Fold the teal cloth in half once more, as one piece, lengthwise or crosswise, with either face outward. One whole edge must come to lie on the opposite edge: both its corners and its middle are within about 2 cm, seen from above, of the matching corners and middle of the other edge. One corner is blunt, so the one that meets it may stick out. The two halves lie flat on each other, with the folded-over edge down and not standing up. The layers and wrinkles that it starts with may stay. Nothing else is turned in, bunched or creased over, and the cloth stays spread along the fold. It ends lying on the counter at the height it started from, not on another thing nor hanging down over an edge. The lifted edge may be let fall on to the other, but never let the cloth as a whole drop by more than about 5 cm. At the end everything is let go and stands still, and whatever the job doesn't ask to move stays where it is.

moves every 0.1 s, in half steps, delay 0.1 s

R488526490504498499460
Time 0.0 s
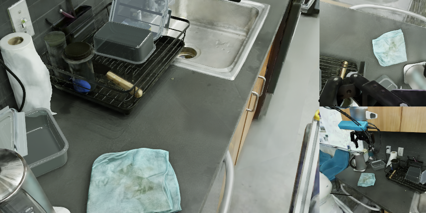C543 R529567390489599494478492403089e635512326

R475550479511496498460
R464570473515494497460
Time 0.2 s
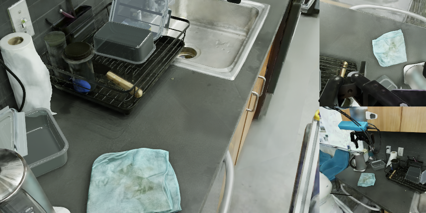C543 R528568390489599494478492403082e635512326

R459582468519494497460
R459586468521496498466
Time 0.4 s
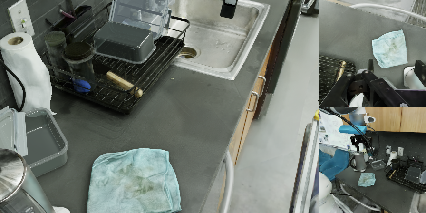C543 R526573387490599497481495402062e634512326

R463582471521496498476
R464582473521496498486
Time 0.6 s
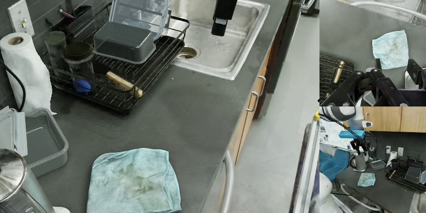C543 R522579384491600501482499402042e634512325

R462582475521496498500
R462580475521496498500
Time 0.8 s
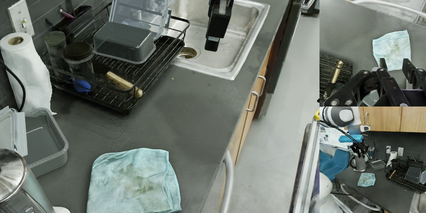C543 R520586382492600505484504401033e633512325

R460580474521496498500
R460582474521494496500
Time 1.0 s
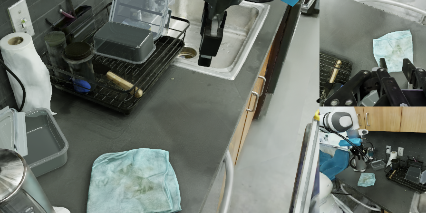C543 R517592379493599509485508401033e632511326

R460580474521494498500
R458582474521494498500
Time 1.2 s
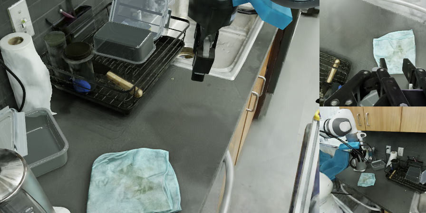C543 R514598377493599514487513402033e629509326

R456582472521496498500
R458580472519496497500
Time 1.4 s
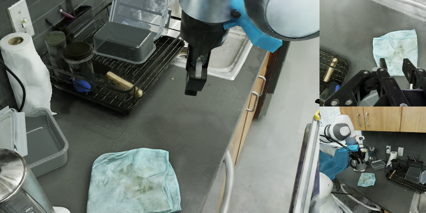C543 R512604375494598518489517402033e626507326

R456582472519496497500
R454582471519494497500
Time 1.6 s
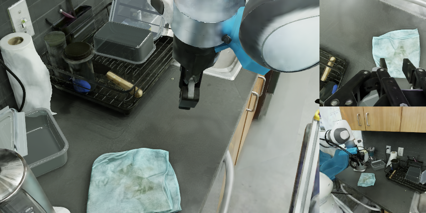C543 R509610372494597523490522403033e621505327

R454582471519494497500
R454584473519494495500
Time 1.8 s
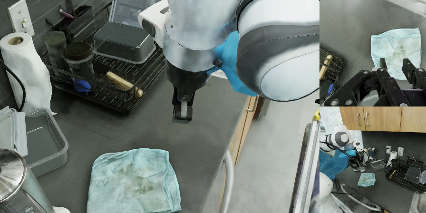C543 R506616370495596527493527404033e615502328

R454584475517496495500
R454584475517496497500
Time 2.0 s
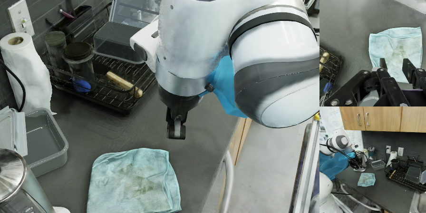C543 R504622367495595532495532405033e608500328

R448582472515496497500
R442582471515496497500
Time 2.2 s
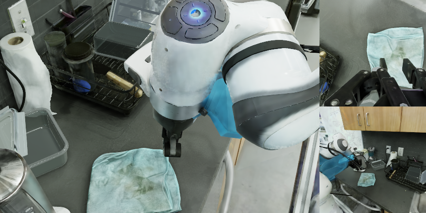C543 R502628365496593537497537407033e600499328

R441582469513496498500
R437584466513496498500
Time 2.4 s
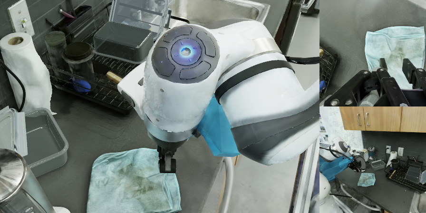C543 R499634363496591542499542409033e591498330

R437586464511496498500
R439582464509498498500
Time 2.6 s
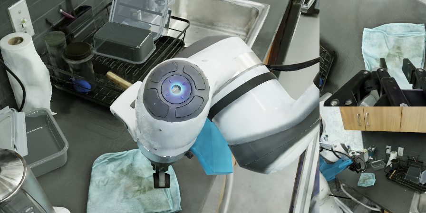C543 R497639361496589546501546411033e582498334

R450562475507500497500
R455554480507500497500
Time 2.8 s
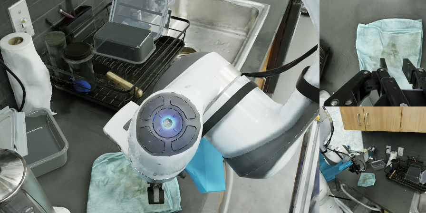C543 R494645358496588548503548412033e573499339

R458544484506500499500
R462538487508500499500
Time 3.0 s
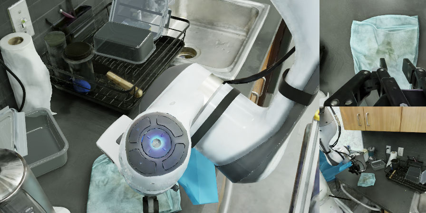C543 R492649357496587549504549413033e566501344

R468532488508500499500
R470528488508500499500
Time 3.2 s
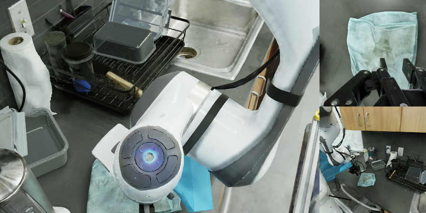C543 R490652356497587550505550414033e561502347

R473522491508500501500
R475518493506500501500
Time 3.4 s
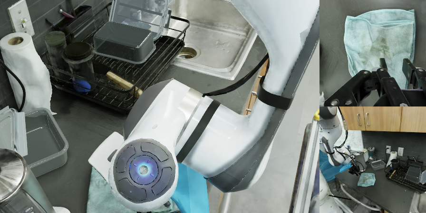C543 R489654355497586551506551414033e558504349

R476516496506500501500
R478514498508500501500
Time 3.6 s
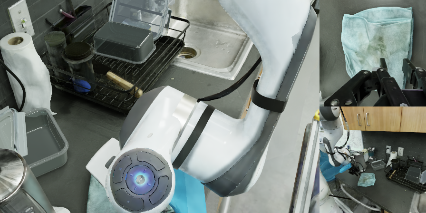C543 R488656354497586551506552414033e555505351

R478514500508500501500
R481510503506502503500
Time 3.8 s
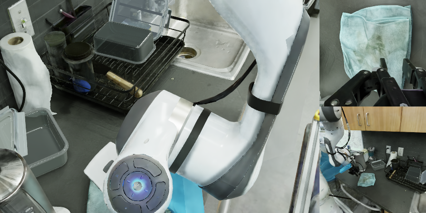C543 R487657353497585552506552415033e553506352

R483504505
R484500507
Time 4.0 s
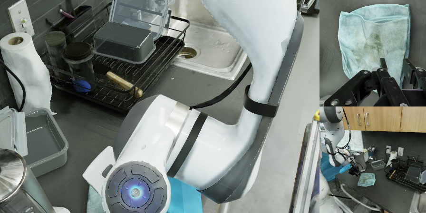C543 R487658353497585552506552415033e552507352

R486496510506500503500
R486496508506500503500
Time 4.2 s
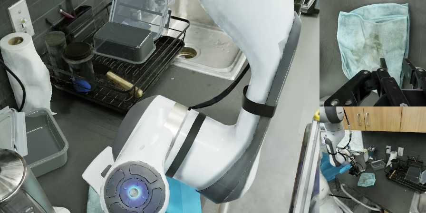C543 R487658353497585552506552415033e551507353

R488496508506500503500
R489498506
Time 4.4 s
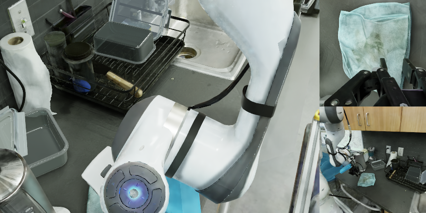C543 R486658353497585553506553415033e551507352

R493498503
hold
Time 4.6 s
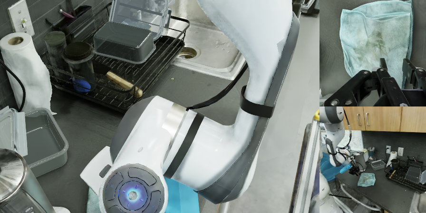C543 R485658353496584554506554416033e551508352

hold
hold
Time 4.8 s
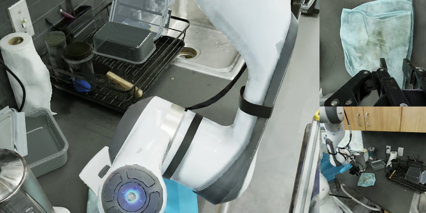C543 R485658353496584554505554416033e551508352

hold
R500520502
R500536502
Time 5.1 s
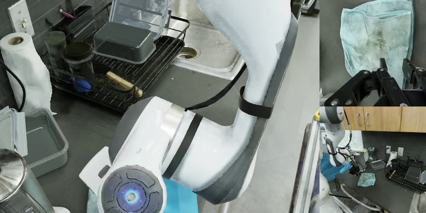C543 R485658354496584554505555416033e550508352

R500546502
R500540500
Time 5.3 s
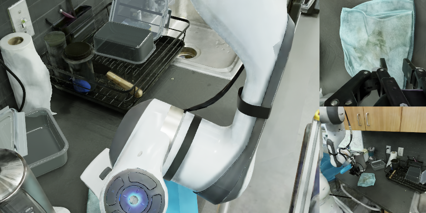C543 R485660354495583555505555417033e549509353

R498536500
R496528499
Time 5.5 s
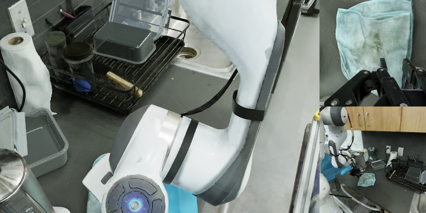C543 R485663354496584555505555417033e546511355

R496524499
R496522497
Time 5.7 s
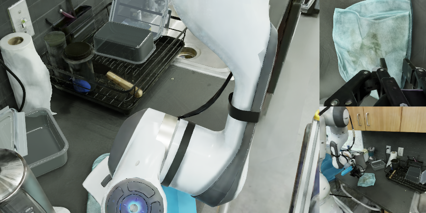C543 R485665355496584555505555416033e544512356

R496522497
R496522497
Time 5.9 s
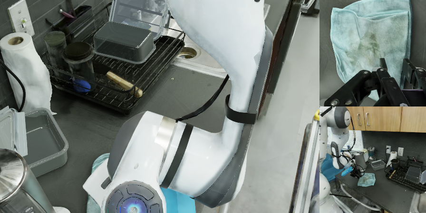C543 R485667355496584555505555416033e543513356

R496522497
R498516498
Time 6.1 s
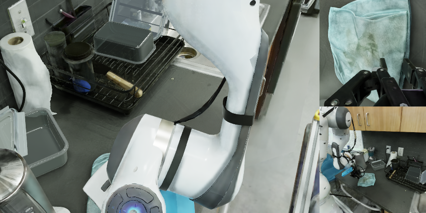C543 R485668355496584555505555416033e542514357

R498510498
R498504498
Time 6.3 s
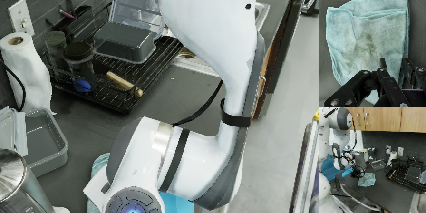C543 R485669355496584554505555416033e540515357

hold
hold
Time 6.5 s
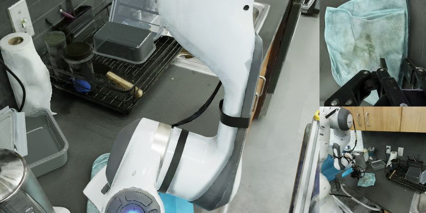C543 R485670355496584554505554416033e540516357

hold
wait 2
R502500500500500500468
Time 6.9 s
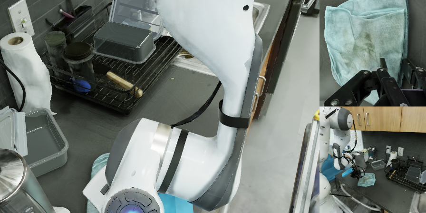C543 R485670354496584554505554416033e540516357

R502500500500500500468
R502500500500500500470
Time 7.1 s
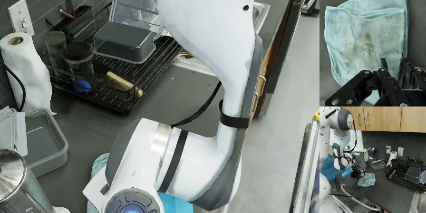C543 R485670354496584554505554416025e540516357

R502500500500500500481
R502500500500500500490
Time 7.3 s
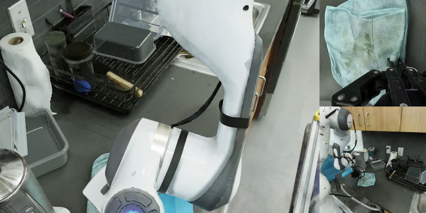C543 R485670354496584554505554416010e540516357

R502500500500500500491
R502500500500500500491
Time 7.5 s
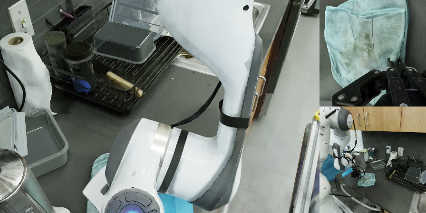C543 R485670354496584554505554416009e540516357

R502500500500500500491
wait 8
R501490504486506499491
R501480508470510499491
R501470514458514498491
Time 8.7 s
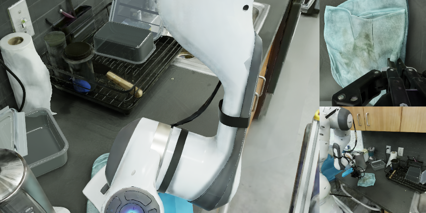C543 R484670354497585553504553415009e541515358

R504458525451514499491
R505452529451512499491
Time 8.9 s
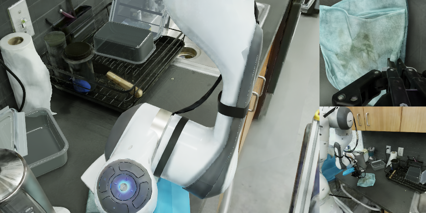C543 R484669355500590543500543410009e543514360

R509448530451510501491
R509444530451510503491
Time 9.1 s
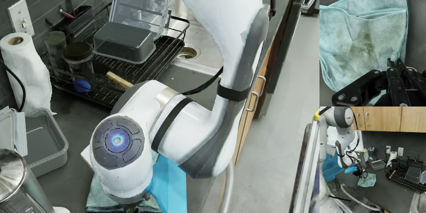C543 R484667358502595531496531405009e548512363

R509438530452512505491
R510430543452510507491
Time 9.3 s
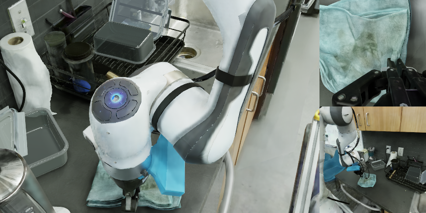C543 R484664360503598518492518402009e553509365

R510424555453508510491
R513434574457502510491
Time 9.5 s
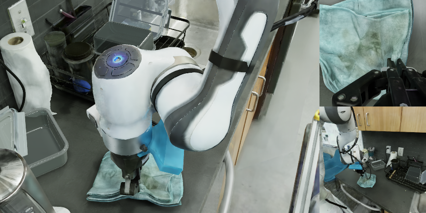C543 R485660362503600504487504401009e559507367

R514448590461500511491
R514466578470496509491
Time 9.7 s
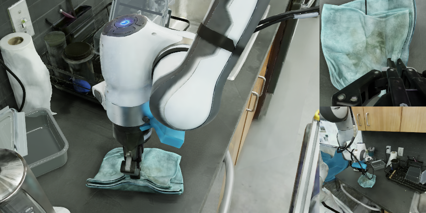C543 R485655367501600492485492401009e565505368

R513480576468496508491
R503488574464496508491
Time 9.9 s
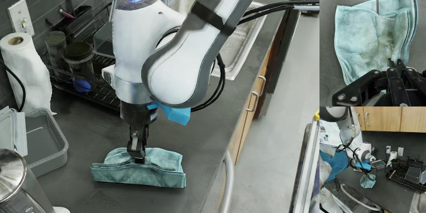C543 R488653375499599485485485402009e569505370

R492490564466496510491
R485496568461496511491
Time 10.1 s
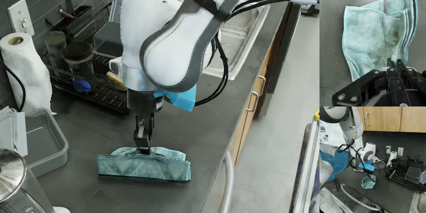C543 R491653380500598479485480403009e571506374

R484504574457496512491
R481504568461498511491
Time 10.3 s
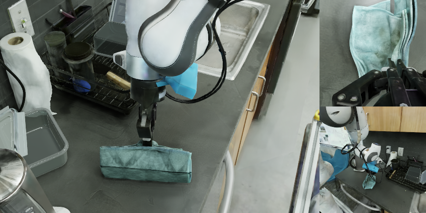C543 R492653385499596472486472405009e573508380

R480514574461498513491
R481518570465498512491
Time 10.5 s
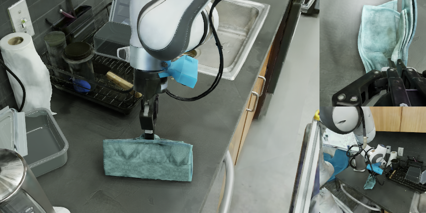C543 R492654391498593465486465408009e575512387

R479518567469498513491
R478510551477498512491
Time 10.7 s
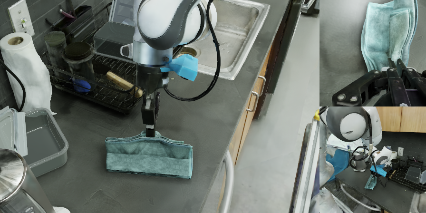C543 R493656395497591458486458410009e577516393

R478510545484498511491
R481510539488498508491
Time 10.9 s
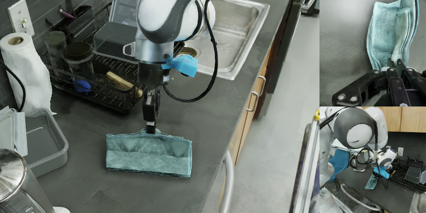C543 R493658399496588453486453413009e578520398

R483510538493496507491
R485510538495496507491
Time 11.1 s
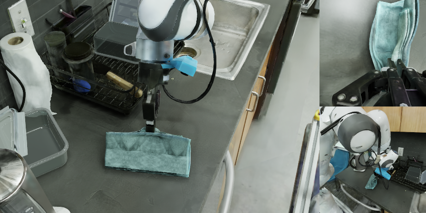C543 R493660400495587451486451414009e578522400

R485508536495496507491
R486508532495496507491
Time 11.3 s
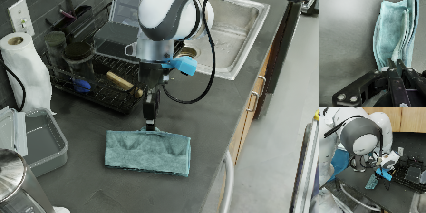C543 R493661402495586450486450415009e578524402

R488506532497496506491
R488506532497496506491
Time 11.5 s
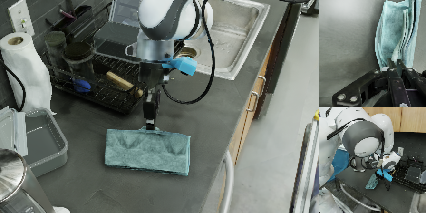C543 R493662403494586449486449415009e578525403

R488506532497494506491
R487502528497494506491
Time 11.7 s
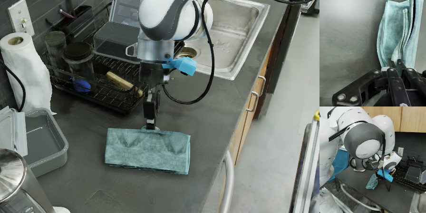C543 R493663404494586448486448416009e578526404

R487498524499496506491
R486496520499496506491
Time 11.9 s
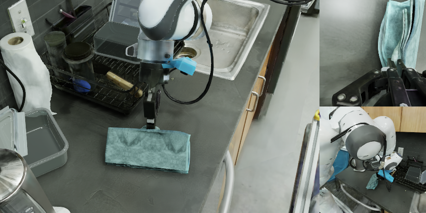C543 R493663405494585448486448416009e578527405

R489494518499496506491
R489494518499496506491
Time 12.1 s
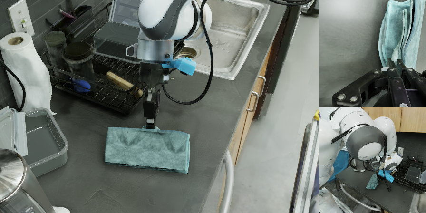C543 R493664405494585448486448416009e578528405

R489492518499496506491
R489494514499496506491
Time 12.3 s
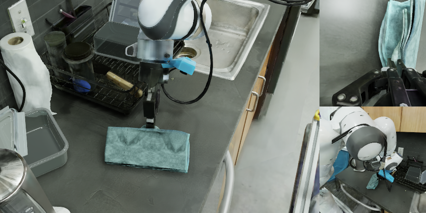C543 R492663406494585448487447416009e578528405

R492496509
R495498503
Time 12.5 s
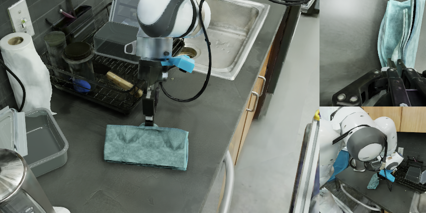C543 R491663407494585448488447416009e578528405

hold
hold
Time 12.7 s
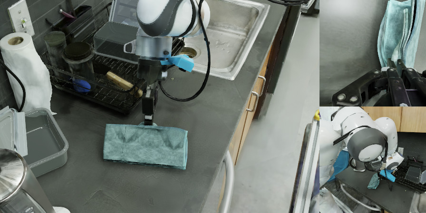C543 R491663408493585448489447416009e578529406

hold
R500498498500502500527
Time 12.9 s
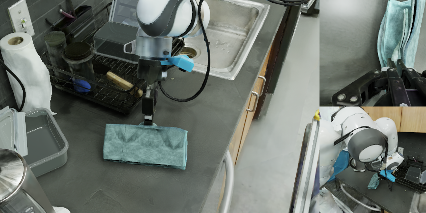C543 R491663408493585447489447416009e578529406

R500498498500502500527
R500498498500502500526
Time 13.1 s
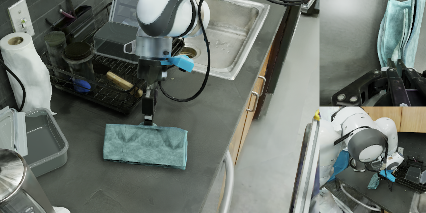C543 R491663408493585447489447416014e578529406

R500498498500502500517
R500498498500500500507
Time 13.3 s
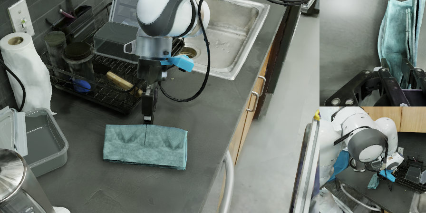C543 R491663408493585447489447416032e578529406

hold
hold
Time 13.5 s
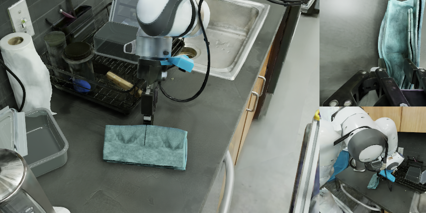C543 R491663408493585447489447416036e578529406

hold
hold
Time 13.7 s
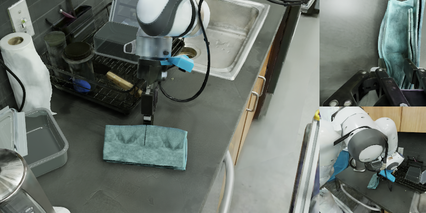C543 R491663408493585447489447416036e578529406

hold
hold
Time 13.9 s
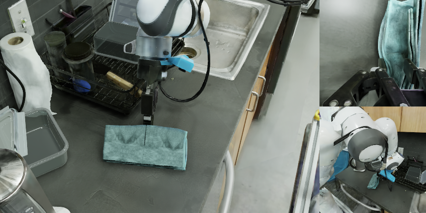C543 R491663408493585447489447416036e578529406

hold
R503468515513500498500
R506436532523500496500
R505402525536500494500
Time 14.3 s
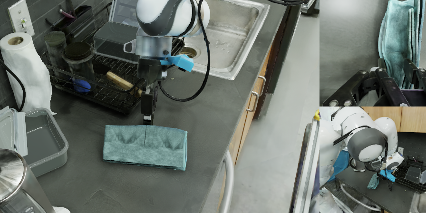C543 R491662409493585448489448415036e578528405

R510380512544502492500
R521372486551502489500
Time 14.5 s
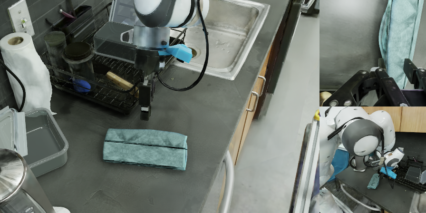C543 R489655411493588454491453412036e578522400

R534374470555504488500
R549382456557506486500
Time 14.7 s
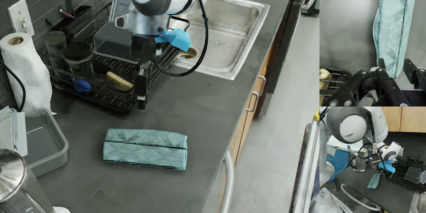C543 R487645410493592462491462408036e577514389

R559392456557506486500
R563428477549504487500
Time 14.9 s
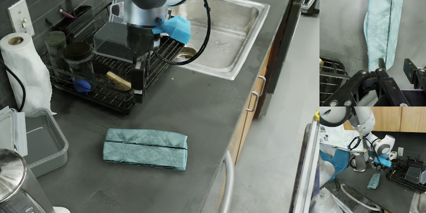C543 R486635404493595470490469405036e576505373

R561458511543502486500
R553476532533502488500
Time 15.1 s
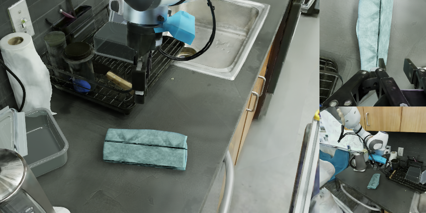C543 R489630400494598479489478403036e573500356

R536492525518502493500
R524502515507502497500
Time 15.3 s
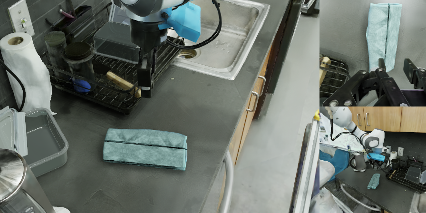C543 R492628402498599488488488401036e571499344

R515506509
R511506508
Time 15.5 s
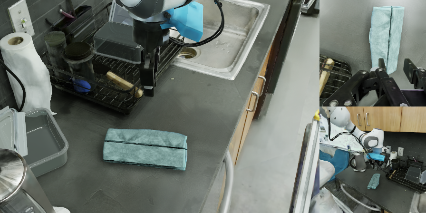C543 R493628402498599489488489401036e570499342

R507504507
R501502504
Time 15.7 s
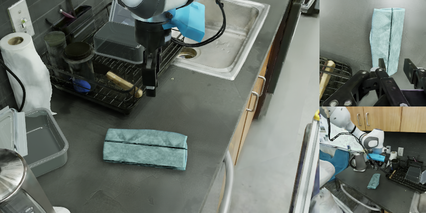C543 R494628403499599489487489401036e570499342

hold
hold
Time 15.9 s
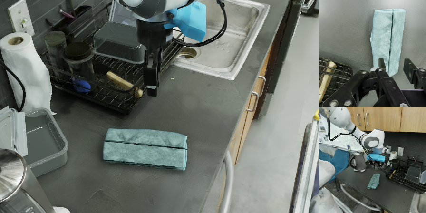C543 R495628403499599489487489401036e570499342

hold
hold
hold
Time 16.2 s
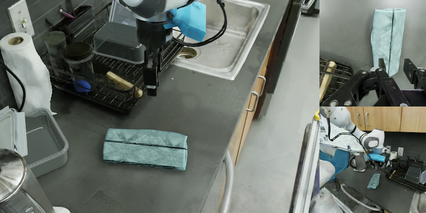C543 R494628403498599489487489401036e570499342

hold
hold
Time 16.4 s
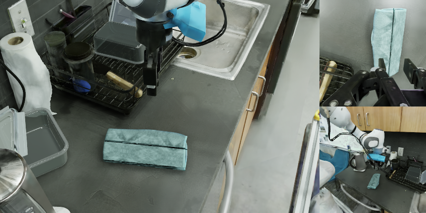C543 R494628403498599490487489401036e570499342

hold
hold
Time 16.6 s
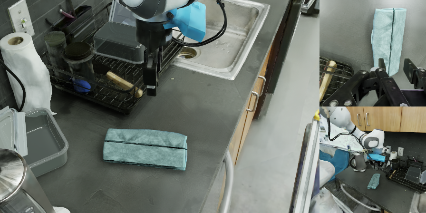C543 R494628403498599490487490401036e570499342

hold
hold
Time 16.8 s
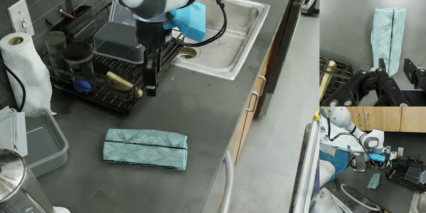C543 R494628403498599490487490401036e570499342

hold
hold
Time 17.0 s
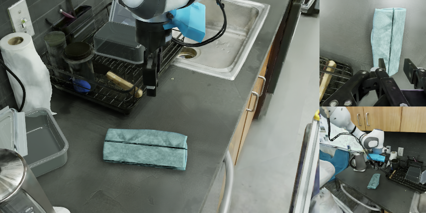C543 R494628403498599490487490401036e570499342

done
